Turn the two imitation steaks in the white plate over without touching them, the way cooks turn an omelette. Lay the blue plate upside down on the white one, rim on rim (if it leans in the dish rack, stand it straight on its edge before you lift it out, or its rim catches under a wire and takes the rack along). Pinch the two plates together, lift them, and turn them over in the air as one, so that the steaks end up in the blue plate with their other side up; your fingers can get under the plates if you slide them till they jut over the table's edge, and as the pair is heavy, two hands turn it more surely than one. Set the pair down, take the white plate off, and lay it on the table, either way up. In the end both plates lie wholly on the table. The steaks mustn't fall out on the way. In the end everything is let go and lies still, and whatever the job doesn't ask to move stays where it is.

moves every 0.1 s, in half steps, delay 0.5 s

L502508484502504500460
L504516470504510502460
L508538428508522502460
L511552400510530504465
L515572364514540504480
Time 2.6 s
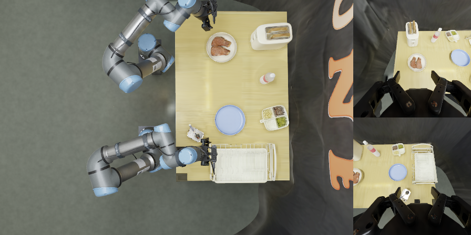C588 R552899213546589500500500400087 L555894395549587501501500400088

L519578354516544506490
L519584344516548506500
L519584344516548506500
L517584344516546506500
L519586344518546506500
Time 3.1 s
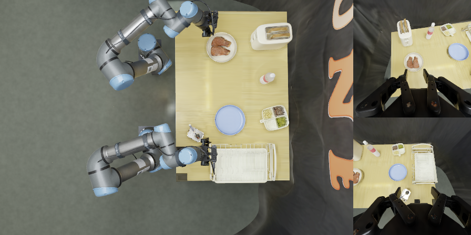C588 R552899213546589500500500400087 L556901381548588498487505401043

L519584346518546506500
L517584346516548506500
L517584346516548506500
L519582344516548506500
L519582344518548506500
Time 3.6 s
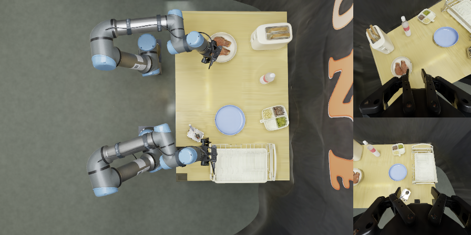C588 R552899213546589500500500400087 L561919347543590493452516414037

L519582344518546506500
L519584350518546506500
L519584356516546506500
L521590376516548506500
L521594392516548506500
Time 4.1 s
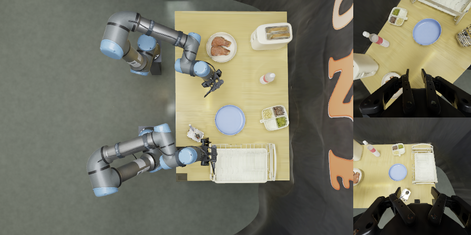C588 R552899213546589500500500400087 L565940308534593491421524443037

L523600414518548506500
L522604424518548506500
L522596438516544504500
L520588444514540504500
L514562460510528504500
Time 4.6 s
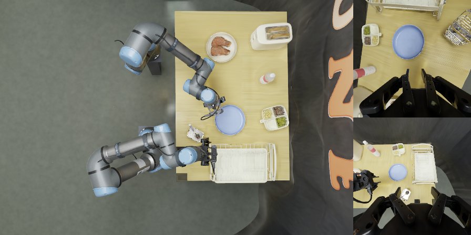C588 R552899213546589500500500400087 L569958280527596492406525475037

L510544470506520502500
L504518488502508502500
L502508492
hold
hold
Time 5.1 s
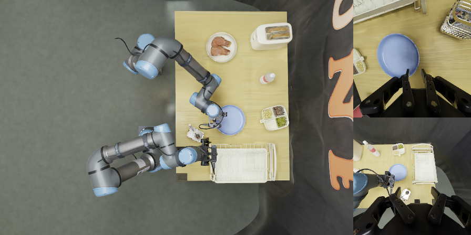C588 R552899213546589500500500400087 L574979265522598496403522511037

hold
L500510498
L500518498
L498538496
L494552494
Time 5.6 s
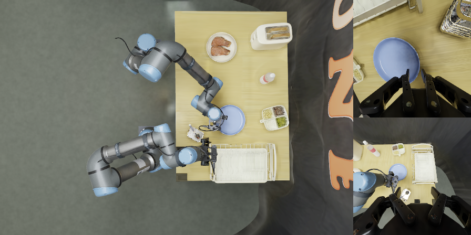C588 R552899213546589500500500400087 L575983262520598496404520518037

L492560494
L494556494
L496546498
L498536498
L498522500
L498516500
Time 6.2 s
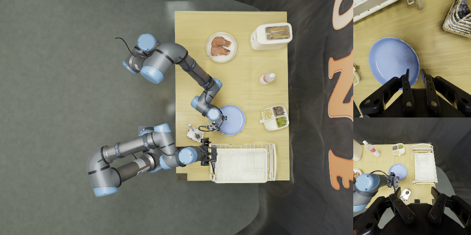C588 R552899213546589500500500400087 L574990262520598496404521517037

L498508502
L498504502
hold
hold
hold
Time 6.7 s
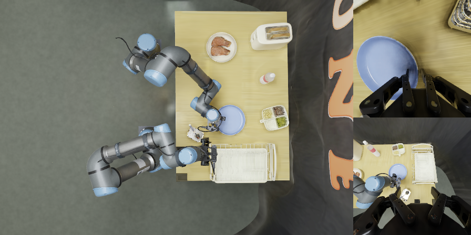C588 R552899213546589500500500400087 L574998261520598496404520518037

hold
L500500500500500498463
L500500500500500498463
L500500498500500500463
L500500498500500500479
L500498498500500500494
L500500500500500500495
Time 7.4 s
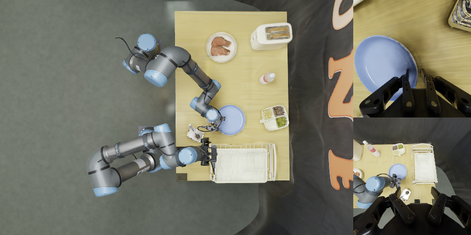C588 R552899213546589500500500400087 L574999261520598496404520518037

L498502500500500500495
L500500500500500500495
hold
hold
hold
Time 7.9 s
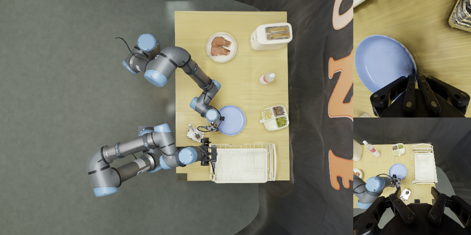C588 R552899213546589500500500400087 L574999261521598496404521518005

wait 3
L500492500
L500484500
L500466500500498506495
L502454500500498510495
L506432498502496520495
L510420498504494526495
L512402498504490536495
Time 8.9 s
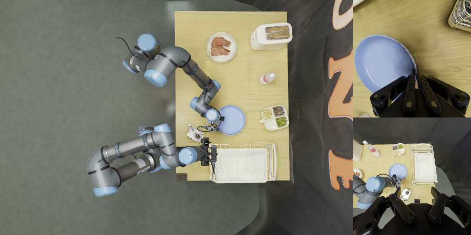C588 R552899213546589500500500400087 L574998261520598497404521518005

L512396502504488542495
L510396516500480548495
L506404526498474550495
R500512510500496500500 L500416550494464550496
R500522522498492502500 L496418560492460550496
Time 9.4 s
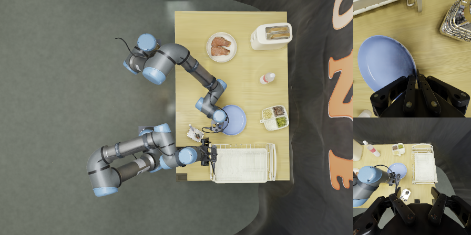C588 R552899213546589500500500400087 L574985261507600499401507515005

R498552552496480504500 L494422574488452552496
R498572572496470506500 L494418574488450552496
R499600596494460506500 L497424582486450550496
R499608604494458506500 L497426584486450548496
R499616612494456506500 L499436594480450546496
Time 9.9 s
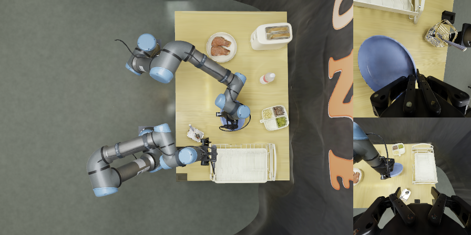C588 R552900214546589500501500400087 L575964267470595496405470497005

R497616610494456508500 L499446602476450544496
R499616612494456508500 L503462616470450538496
R499616612492456508500 L507470624466448534496
R505610612492456508500 L507476632464448532496
R509606614492454508500 L509478634464448532496
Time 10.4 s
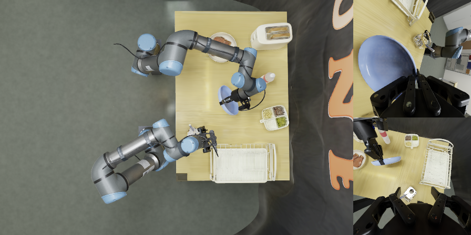C588 R552919232541591508526497404087 L574947285441575469432434469005

R519596618494454508500 L509482632464452530496
R523590620494454508500 L511486630464454528496
R531584622492456508500 L513494624464460524496
R533580622492456508500 L515502622464464520496
R535580622494456508500 L519512618464472514496
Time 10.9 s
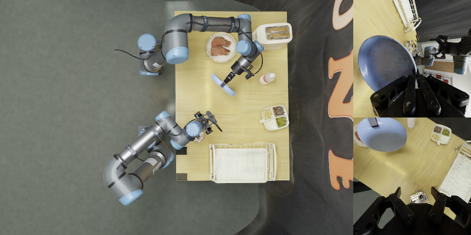C588 R552945257531594515558494419087 L575939312443544431468410469005

R533580622494454508500 L519516618464474512496
R533580622494456508500 L521520616464478510496
R533580622492456508500 L519518616466478510496
R531576612494460508500 L519516604468480508496
R529568602494462506500 L515514590472482508496
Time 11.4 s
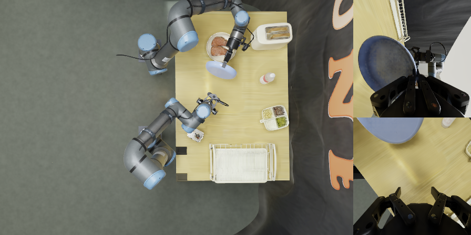C588 R558964284518596519583495444087 L577936340464512407494401490005

R520548572496472504500 L512510562480488506496
R512532550498480502500 L508508544488492504496
R504516522500492502500 L504504520494496502496
R502508510 L500502510
hold
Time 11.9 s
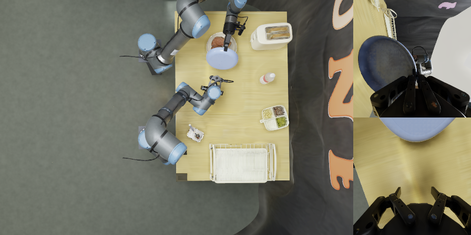C588 R565982311506598518597499475087 L581940365481484403502401516005

hold
hold
R502502504 L500510502
R502502508 L500518504498500502496
R506506516 L502536510494500502496
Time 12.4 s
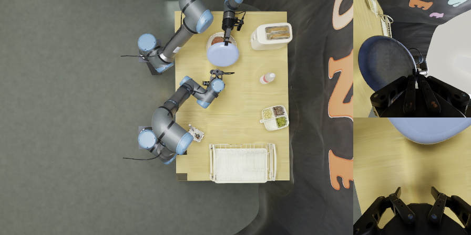C588 R567988319502598517599500486087 L583941372486476404503403524005

R508508522 L502548514490500502496
R512512530498500500500 L502554516490500500496
R514514534 L502552514492500500496
R516516538 L502544516500500500496
R516518536 L502536518506500500496
R514516538498500500500 L504530526512500498496
R514516536 L506528530516500498496
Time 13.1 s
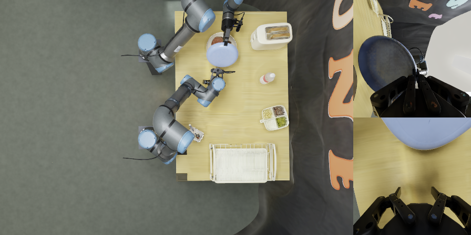C588 R569989322502598518599500486087 L583947374487472405504404528005

R514516538 L508534538520500496495
R516516536498500500500 L506536542520500498494
R514516538 L506540546520500496493
R514516536496500500500 L506542548520500496492
R514516536 L508544546522500496491
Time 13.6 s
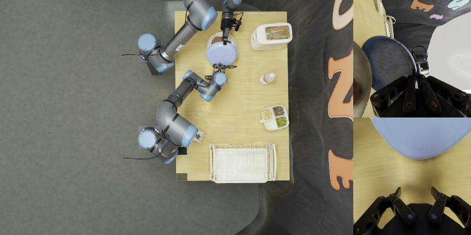C588 R572992330502599516599500486087 L583956378486474404504404526006

R514516536 L508542544522500496490
R512514532 L506540536520500498488
R510514530 L506534532518500498486
R508510520 L504524524512500498485
R506506514 L504516518508500498484
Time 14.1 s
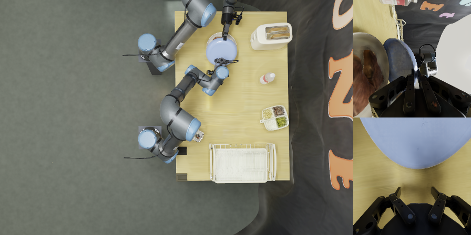C588 R576995338502599515599500486087 L585965388486489402502401511011

R502502504 L502508508504500498483
L502506504502500500483
hold
hold
hold
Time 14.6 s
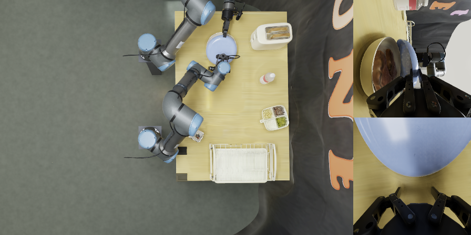C588 R579998345502599515599500486087 L586972395486502401500400498018

hold
L500502498504500498540
L500502496508500498540
L498504492516500498540
L498504488520500498540
L498506486526500496540
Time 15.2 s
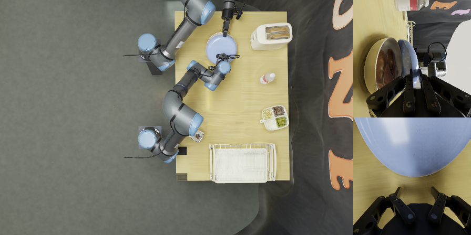C588 R579998345502599514599500486087 L586973395486503401500400497018

L498508484528500496540
L500510490532500496529
L500512498534500496516
L502508512536500494500
L502504522534500494500
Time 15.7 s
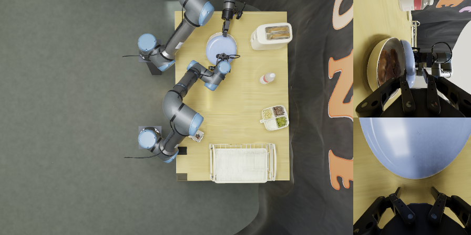C588 R579998345502599514599500486087 L586974394486513402498401487053

L502506524542500494500
L502508522550500494500
L502512514566500492500
L502514510574500490500
L500518506576500490500
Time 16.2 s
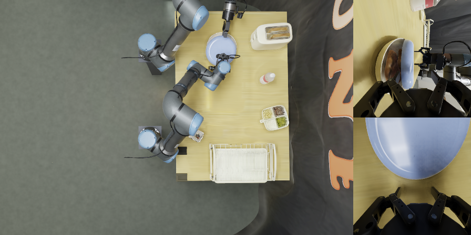C588 R579998345502599514599500486087 L586977394487538409495408462088

L500516506574500490500
L500512504556500492500
L500506502542500494500
L498502502518500498500
L498500498508500500500
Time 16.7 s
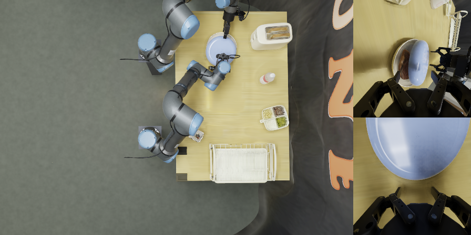C588 R579998345502599514599500486087 L587980399491576436489435425088

hold
hold
hold
R500502502 L500502500
R500504502 L500506500
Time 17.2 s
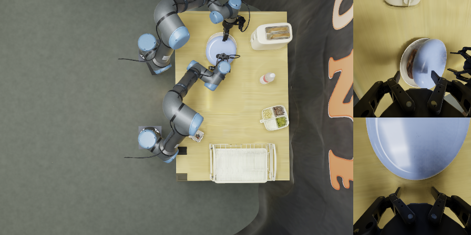C588 R579998345502599514599500486087 L587983400495594466487466407088

R502506502 L502516498498498500500
R506506504502498500500 L500524498
R506506506 L500528498492496500500
R508506506504496500500 L500528502488498502500
R506506506 L500528504482498502500
R508508506504498500500 L500526504480500502500
R506506512 L500522506480500502500
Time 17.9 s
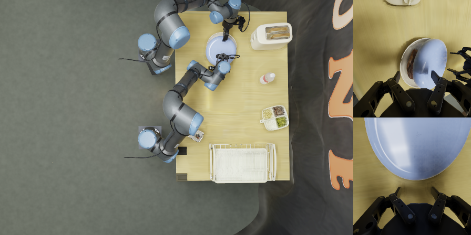C588 R579999345502599514599500486087 L587984400495594466487466407088

R508504516 L500520506482500502500
R506500522 L500516506488500502500
R504498524 L500510506492500502500
R502494526 L500504504
R504494524498500500500
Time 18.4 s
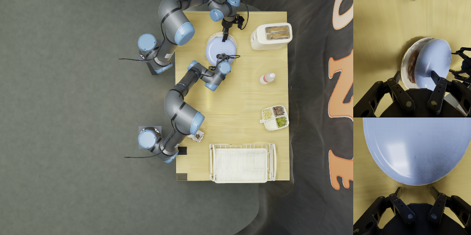C588 R580999346502599516599500488087 L587990400495589456489455411088

R504492524496500500500
R504492524494500500500
R502490522 L500500502
R502492520496500500500
R502494512 L500498502
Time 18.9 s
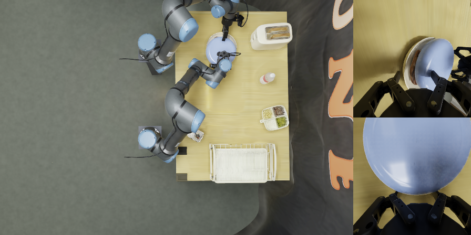C588 R581999351502599516599500488087 L587992401493586449490449415088

R502496506 L500496502
L500496502
R502498498 L502496502
L502496500
hold
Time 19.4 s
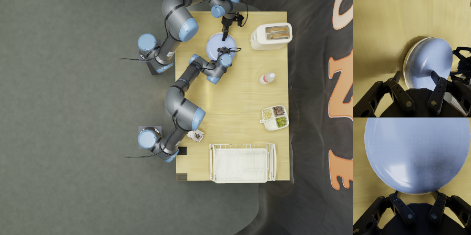C588 R581999356501599513599500488087 L587993401493586449490448415088

hold
hold
hold
hold
hold
R500498502498500500500
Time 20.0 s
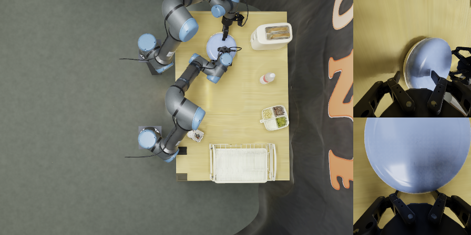C588 R581999356501599512599500488087 L587992402493586449490448415088

L500500496
R500496506496500500500 L498500492
R498496508 L498500488
R500494510494500502500 L500500490
R500498508 L500498492
R500498508 L500498496
R498500504 L500500496
R500500500 L502498506
R500502496 L502494516
R506506494510492498500 L504482542498500500500
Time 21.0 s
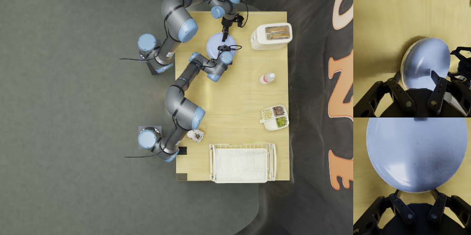C588 R582998357501599510599500488087 L587992400493586449490448415088

R514510490520484498500 L504474564494498500500
R528510496526470498500 L503470592478496500500
R536508500524462500500 L497472608462494502500
R530506510516466500500 L493474626442494502500
R522504512506476502500 L489476632434492504500
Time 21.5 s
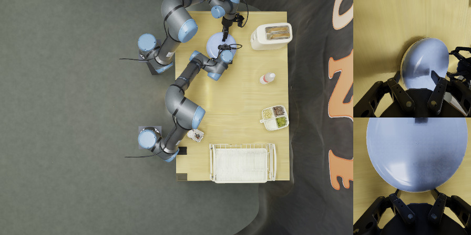C588 R582998358501600510599500488087 L587991401493586449490448415088

R508502520500490500500 L489480638428490504500
R502504522 L489480638428490504500
R494504534 L485490626430492504500
R494504544 L481498614434492502500
R490504560 L472528576444494502500
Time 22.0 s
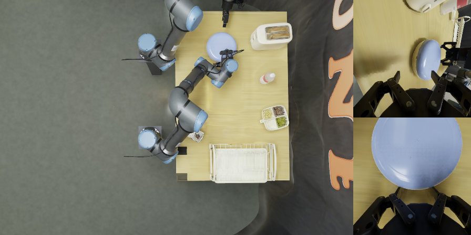C588 R587999357497597526599500510087 L586984422494569428493428431088

R488504570 L468548550454496500500
R487504584 L468562510468498502500
R487504586 L472556498476500500500
R487504588 L484540486488500500500
R487504588 L490526488492500500500
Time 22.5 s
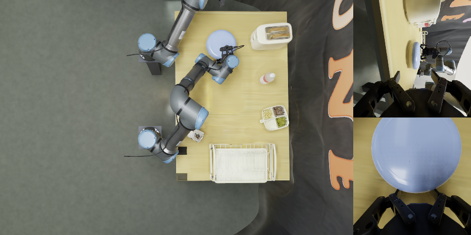C588 R587999366497597526599500513087 L583981452499517402499402483088

R487502588 L498510492
R487504588 L498504496
R487504586
R487504584
R488504574
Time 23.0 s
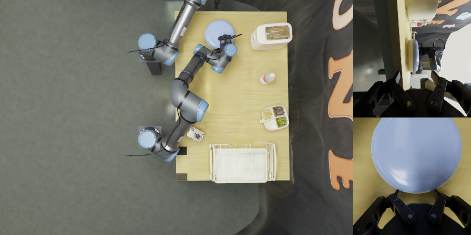C588 R585999383497597526599500514087 L578991452500500400500400500088

R488504568
R490504554
R490504548
R494506532
R496506524
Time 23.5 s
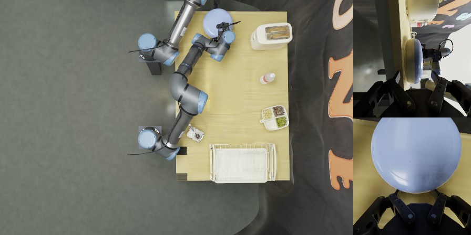C588 R582999402497597526599500514087 L577992452500500400500400500088

R496506510
R498504504
R498504500
R498504500
R498504500
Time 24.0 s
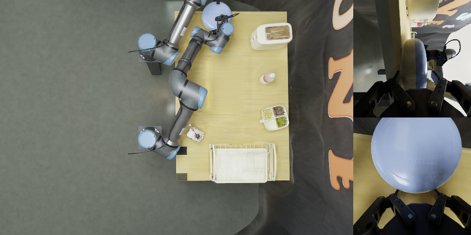C588 R581999413497597526599500514087 L577992452500500400500400500088

hold
hold
hold
hold
R500496492 L500500500500500500460
R502490484 L500502500500500500460
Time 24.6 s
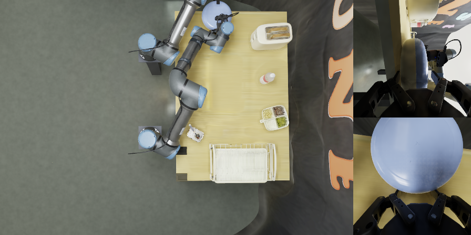C588 R581999414497597525599500514087 L577992452500500400500400500088

R502474462 L500502500500500500460
R506458448504498498500 L500502500500500500460
R502440436512488492500 L500498500500500500460
R502430438520480486500 L500496500500500500460
R496414444534466478500 L500486500500500500460
R492406454542458472500 L500476500
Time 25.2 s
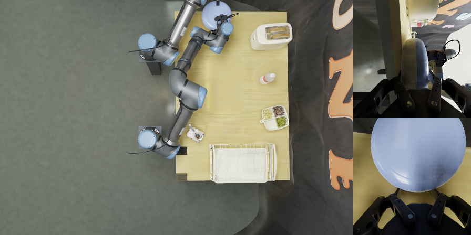C588 R580999412496597525599500513087 L577992452500500400500400500069

R488400460550450466500 L500452498
R486400462552448464500 L500438496
R486400462552448462500 L498416492
R486402464552450462500 L498408488
R490412472552456458500 L498396484
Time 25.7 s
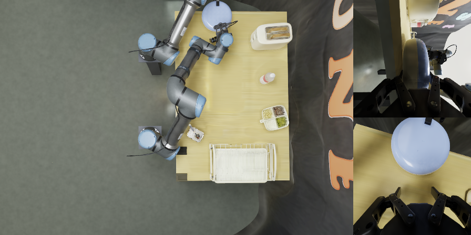C588 R580986400501592538596488527087 L577992452500500400500400500066

R492422480554460454500 L498394482
R496440492554470448500 L498394478
R498454500556476446500 L498396474
R500464506556482444500 L498410460
R500464506558482444500 L500420448
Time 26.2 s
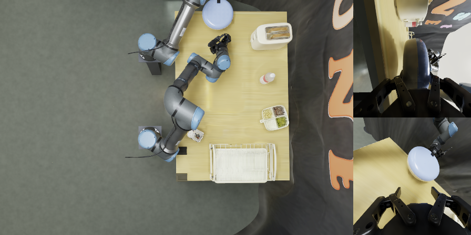C588 R577964392502569572570448548087 L577976450500499400500400501066

R502468512552484448500 L500440438
R502472516546486454500 L502452438
R500480530532490468500 L500470452
R500486538522494478500 L502478466
R500494552510498490500 L500488484
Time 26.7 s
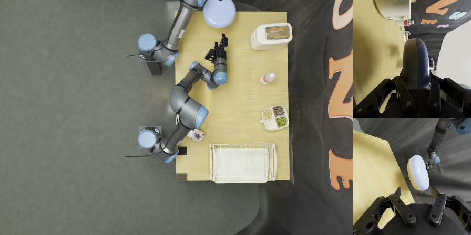C588 R576952391505530595530409527087 L576955444500499400500400501066

R498498556504500494500 L500492492
R500500556 L500496498
R500500548 L500496498
R500500534 L500496498
R500500524
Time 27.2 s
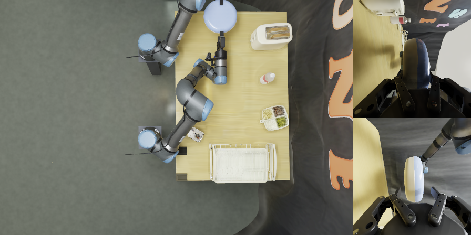C588 R576947397501501600502400501087 L576947434500499400500400501066

R500500510
R500500504
hold
hold
hold
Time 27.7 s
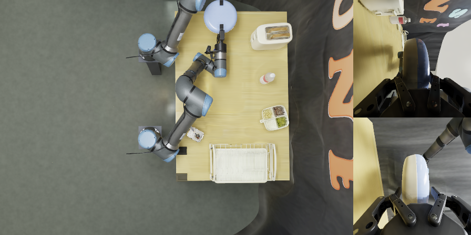C588 R576946408501500600500400500087 L576946433500500400500400500066

R500498500500500500460
R500498500500500500460
R500500500500500500460
R500500500500500500460
R500498500500500510460 L500500500500500510490
R500498500500500520460 L500500500500500520490
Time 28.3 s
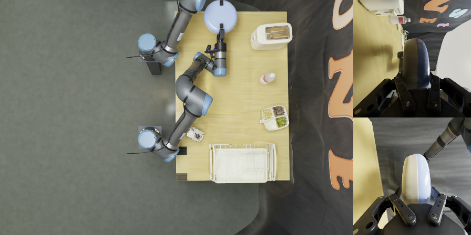C588 R576947409501500600500400500087 L576946433500500400500400500066

R500498500500500546460 L500500500500500544490
R500498500500500562490 L500500500500500560490
R500498500501500588490 L500500500501500588490
R500500500501500602490 L500500500501500602490
R500500500501500612490 L500500500501500614490
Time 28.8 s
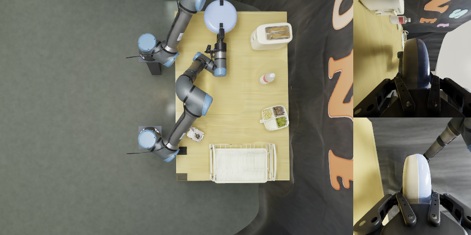C588 R576947409501501600503400501066 L576946433500500400503400500066

R500500500501500612490 L500500500501500612490
R500500500501500612490 L500500502501500612490
R500500500501500614490 L500498502501500612490
R500500500501500614490 L498498502501500614490
R502500500501500614490 L500500500501500614490
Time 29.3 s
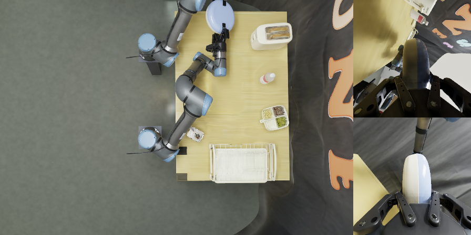C588 R576947409501501600559419500066 L576946433500500400559419500066

R502500500501500614490 L500500500499500614490
R502500500501500612490 L500500500499500612490
R502502500501500612490 L498500502499500612490
R502504500501500612490 L498502502501500614490
R502504500501500614490 L498502502501500614490
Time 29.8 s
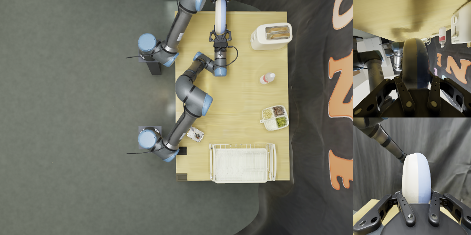C588 R576947409500500600600495500066 L576946433500500400600495500066

R502504500499500614490 L498502500501500614490
R504504500499500600490 L498500500501500598490
R504504500499500584490 L498500502501500584490
R502502500500500558490 L500498502500500556490
R502504500500500542490 L500498502500500540490
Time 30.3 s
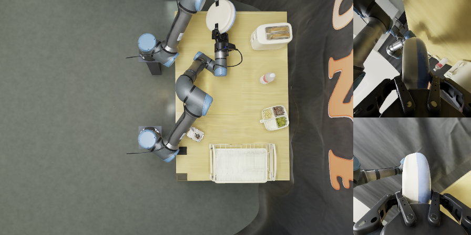C588 R576946409500500600567575500066 L576946433500500400567575500066

R502504500500500518490 L500500500500500518490
R502504500500500508490 L500500500500500508490
R502504500
R502504500
hold
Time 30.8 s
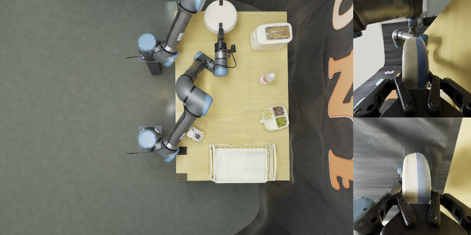C588 R576946409500500600506600500066 L576946433500500400506600500066

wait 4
R500502500498500500521
R500502500498500500521
R500502500498500500521
R500500500500500500517
R500498500502500500505
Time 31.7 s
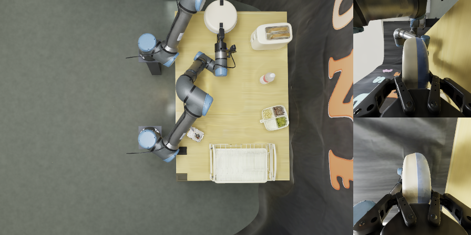C588 R576946409500499600500600501066 L576946433500500400500600500066

hold
hold
hold
hold
hold
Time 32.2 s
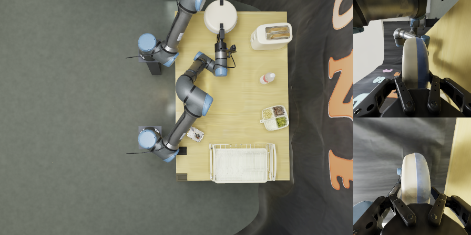C588 R576946409500500600500600500087 L576946433500500400500600500066

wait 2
R500500498
R500500496 L500500502
R500500484 L500500510
R500498474 L500500518
R500498460494498494500 L498504532
R500498454490496488500 L498508542
R500506458478492474500 L498522552
R500510466470488466500 L500536554
R498514480458482452500 L500562548
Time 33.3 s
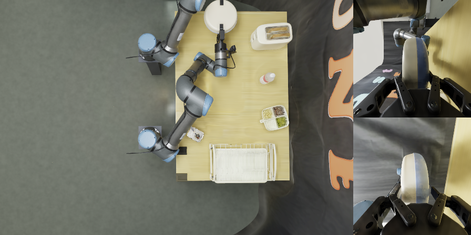C588 R576947407500500600500600500087 L576946434499501400501600501066

R500516488454480446500 L500576540
R498518494450478438500 L498592532
R500518494448478438500 L498596528
R498524496448474442500 L498598522
R500532496450470444500 L500596518
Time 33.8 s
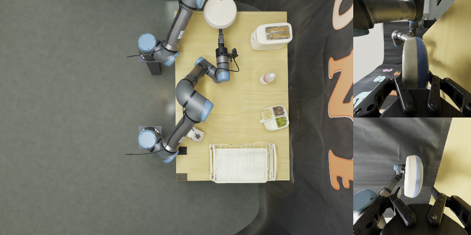C588 R576949399496516599516598485087 L576950444499501400501600501066

R498548500450462452500 L500590512
R498558500450456454500 L500586508
R498574502450450462500 L498574504
R498584502450446466500 L498566502
R498592504448444468500 L498552500
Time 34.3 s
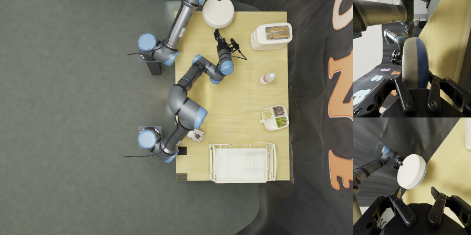C588 R576956397495556583561567458087 L576970450499501400501600501066

R500590504448444468500 L498544500
R500582504452450470500 L498530500
R500572502458456476500 L498522500
R498550502470470482500 L500512500
R500534502480478488500 L500510500
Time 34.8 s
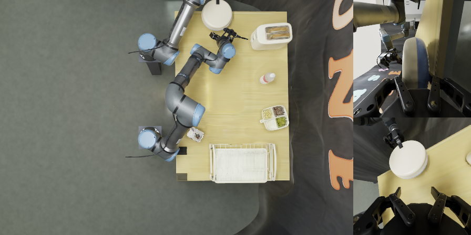C588 R576971397493585552591527468087 L576987452499501400501600501066

R498514502492490494500 L500506500
R500506502 L498506500
hold
hold
hold
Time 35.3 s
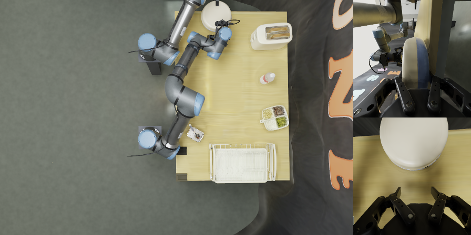C588 R576987397499598520600502497087 L576992452499501400501600501066

hold
hold
hold
hold
hold
R500504502 L500500500500500500522
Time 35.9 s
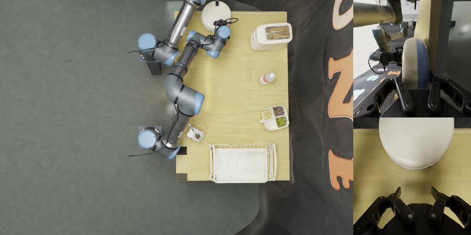C588 R576989398500599517600500500087 L576992452499500400501600500066

R500508504 L500500500500500500522
R500518508 L500502500500500500522
R498526510 L500502500500500500518
R498526510 L500502514
R498520508 L498502526
R500512504 L498498550
R500506502 L496496562
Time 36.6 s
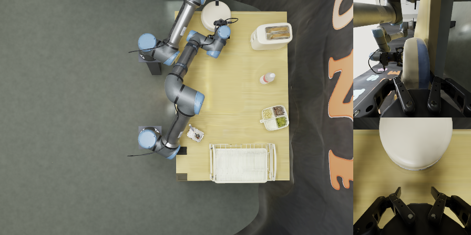C588 R576989398500598518600500500087 L576992452500500400500600500077

L496480562
L496466550
R500504498 L500456522
R500504498 L500460502
L500474476
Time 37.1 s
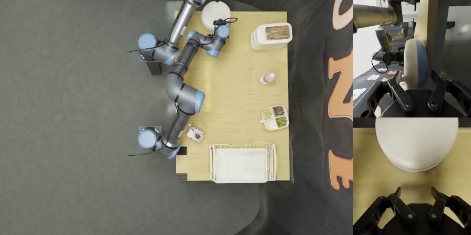C588 R576993400500598518600500500087 L576992457500500400500600500088

L502484464
L504496450
L504496444
L502496438
L502496438
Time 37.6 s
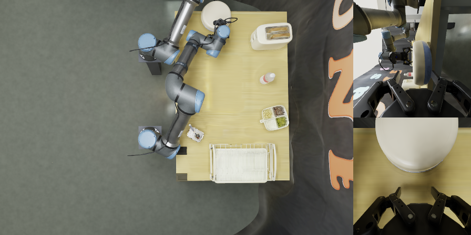C588 R576993400500598518600500500087 L575986464500500400500600500088

L502496442
L502496446
L502496456
L502496460
L502498472
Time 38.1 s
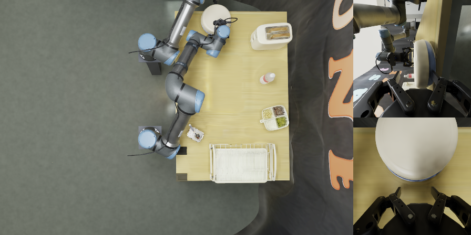C588 R576993400500598518600500500087 L575985451500500400500600500088

L502498480
L502498492
L502496496
L502496498
L502496498
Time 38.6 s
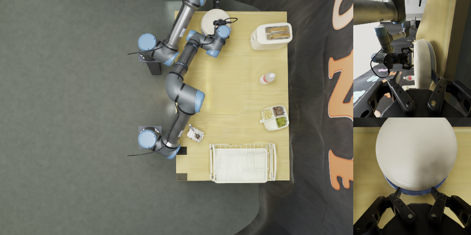C588 R576993400500598517600500500087 L575985441500500400500600500088

hold
hold
hold
hold
hold
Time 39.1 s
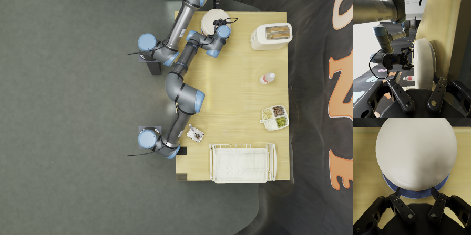C588 R576993400500598517600500500087 L575985440500500400500600500088

hold
L500502502500500500460
L502502504500500500460
L502506510500500500460
L502510512498500502460
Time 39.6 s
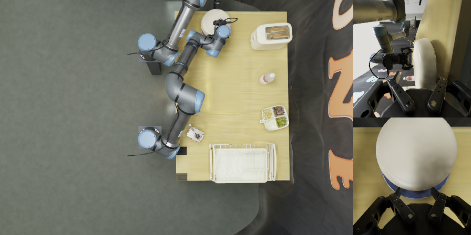C588 R576993400500598517600500500087 L575984440500500400500600500088

R500498498 L502512514498500502460
R500498496 L502512514498500500460
R500486482 L502506508500500500463
R500472470 L500502504500500500468
R496450442500502500500 L500486494500500500468
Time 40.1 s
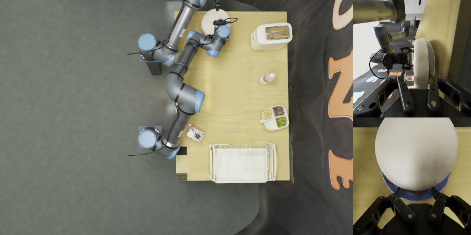C588 R576993400500598517600500500087 L576985441499500400500600500047

R494440424 L500474490500500500468
R483430398500506500500 L500454480496500500490
R475428386500508500500 L500444478492500500469
R465426370500512500500 L500434474486500500470
R463424366502514498500 L500432474484500500472
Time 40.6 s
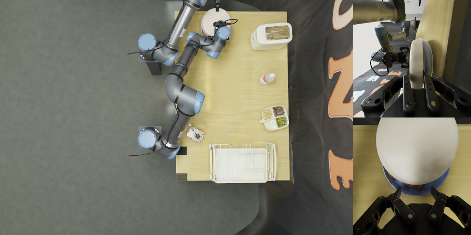C588 R576991396500599517600500500087 L576986443499500400500600500033

R463430360502514498500 L500432470484500500473
R465434360502514500500 L498432466484500500475
R473444354500514500500 L500430468486500500476
R477452350500514500500 L500426474488500500478
R485462344500514500500 L502426472494500500481
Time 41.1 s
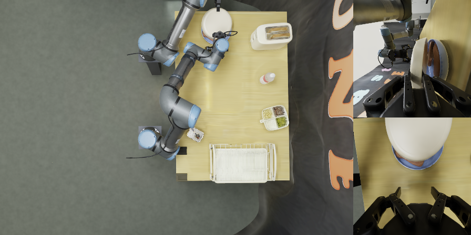C588 R570977372500599517600501494087 L576975438499494400500600494026

R487466344500514500500 L500428464498502500483
R489470342500514500500 L504444434502506500483
R487470342500514498500 L505458412502510500483
R489470340500514500500 L507478378504514500490
R489470342500514500500 L509488364504516500490
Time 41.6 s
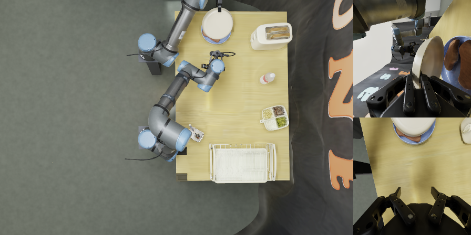C588 R564964339502599517599500483087 L576959431499483401500599483018

R491472356500512500500 L509494352506516500490
R491476370500510498500 L509496354504516500490
R491482408500508500500 L505498358506516500490
R494488436 L505504360504514500490
R498494474 L501508364506512498490
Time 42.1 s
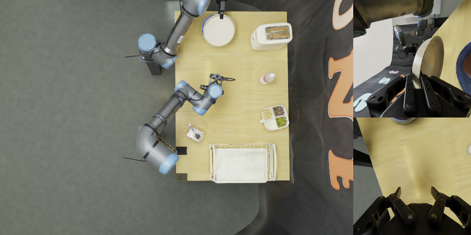C588 R561957299504599516596501471087 L578949409491485402499599485018

R500496488 L499514366504512498490
L497514370504512498490
L497516370504512500490
L497516370504512500490
L497516368506512500490
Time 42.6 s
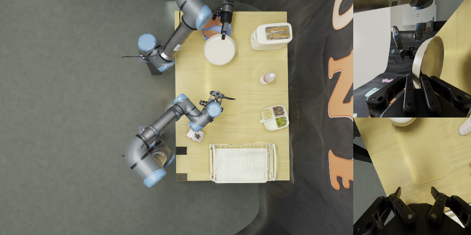C588 R559954280505599516594500466087 L579949380481488403498599489018

L497514380504512500490
L497512392504510498490
L498510426502508498490
L500510450
L500504478
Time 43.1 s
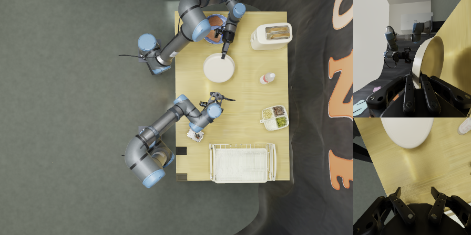C588 R559954279505599516594500466087 L579952350472492404498600492018

L500504490
hold
hold
hold
hold
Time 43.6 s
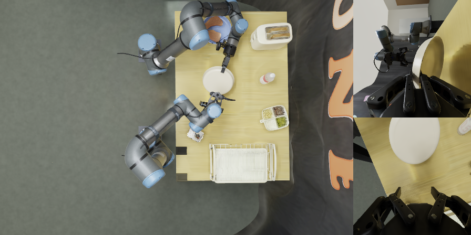C588 R559953279505599516594500466087 L578954331466495406499600495018

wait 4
L502502506
L504504510
L508512518
L510518524
L512526532
L512526534502500500490
L514528534
L514530532504500498490
L514536532508500496490
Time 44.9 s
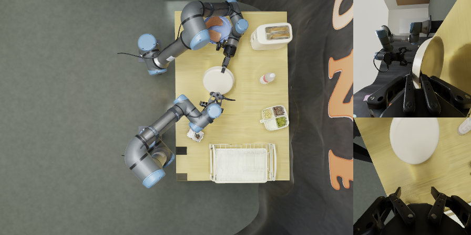C588 R559953279505599516594500466087 L579956333466494406498600495018

L514540534514500496490
L514548538522500494490
L514554540526500490481
L514560538530500488479
L514560536530500488476
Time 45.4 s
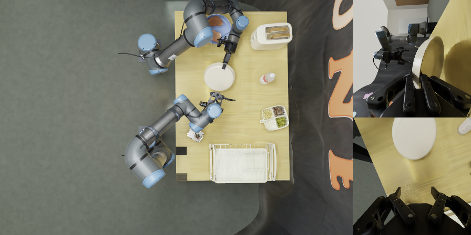C588 R559953279505599516594500466087 L581962340466496406499600496018

L514562534530500490474
L512562532528500490472
L510558526526500490470
L508554522524500490467
L508544518520500492464
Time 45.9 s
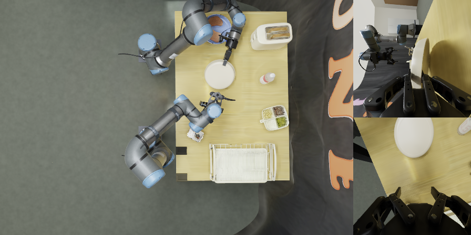C588 R559953279505599516594500466087 L585976349466517408506598516028

L506538514516500494463
L504524510510500496460
L502516506506500496460
L502506504504502498460
L502504502502502498460
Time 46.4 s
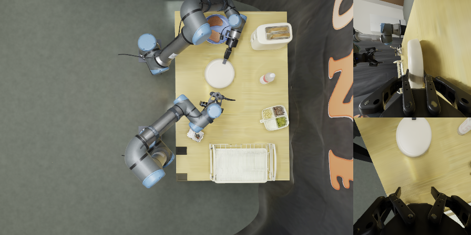C588 R559953279505599516594500466087 L587987354468536412512593534039

L502500500502502500460
hold
hold
hold
hold
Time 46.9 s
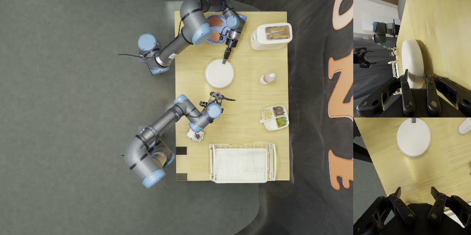C588 R559953279505599516594500466087 L587992356469542415514591539044

L502500500500500498514
L502498500500500498507
L502496502500500500507
L500494504500498500506
L504492512
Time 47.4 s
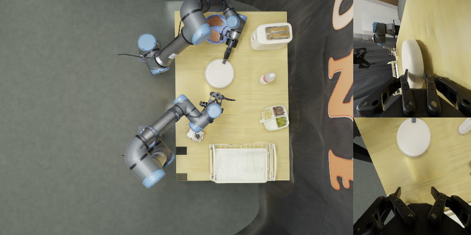C588 R559953279505599516594500466087 L587992356468542415514591540044

L506492518
L510488528
L510488534
L512468538
L512450536
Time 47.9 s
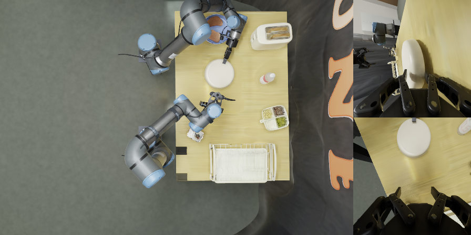C588 R559953279505599516594500466087 L588992356468542415515591540051

L512420532
L512404532
L510400528
L508410526
L506434518
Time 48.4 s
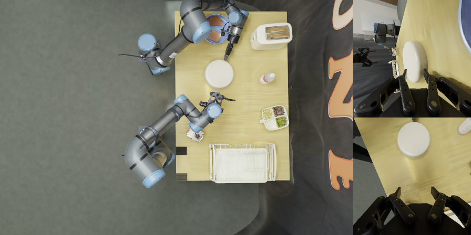C588 R559953279505599516594500466087 L590988363469542415515591540051

L506454514
L502478506
L502488504
L500496500
hold
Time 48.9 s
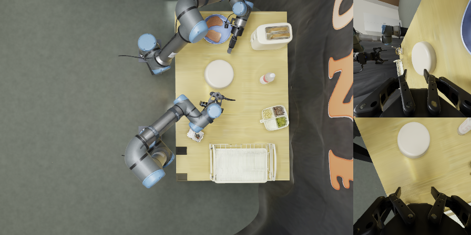C588 R559953279505599516594500466087 L592969369469542415514591540051

hold
hold
hold
hold
hold
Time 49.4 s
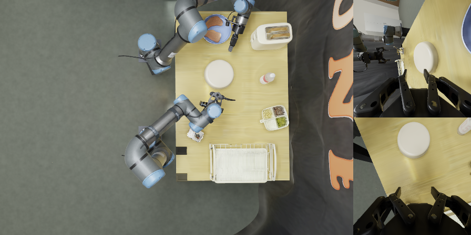C588 R559953279505599516594500466087 L593965370469542415515591540051

hold
hold
hold
hold
hold
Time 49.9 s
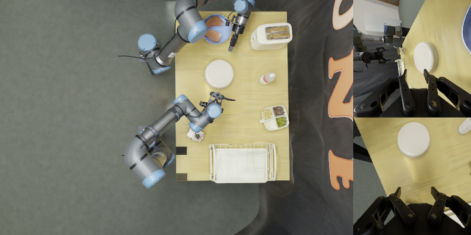C588 R559953279505599516594500466087 L593965370469542415515591540051

hold
hold
hold
hold
hold
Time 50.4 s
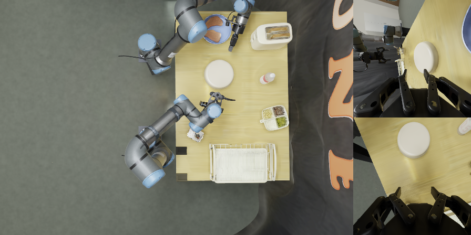C588 R559953279505599516594500466087 L593965370469542415515591540051

done
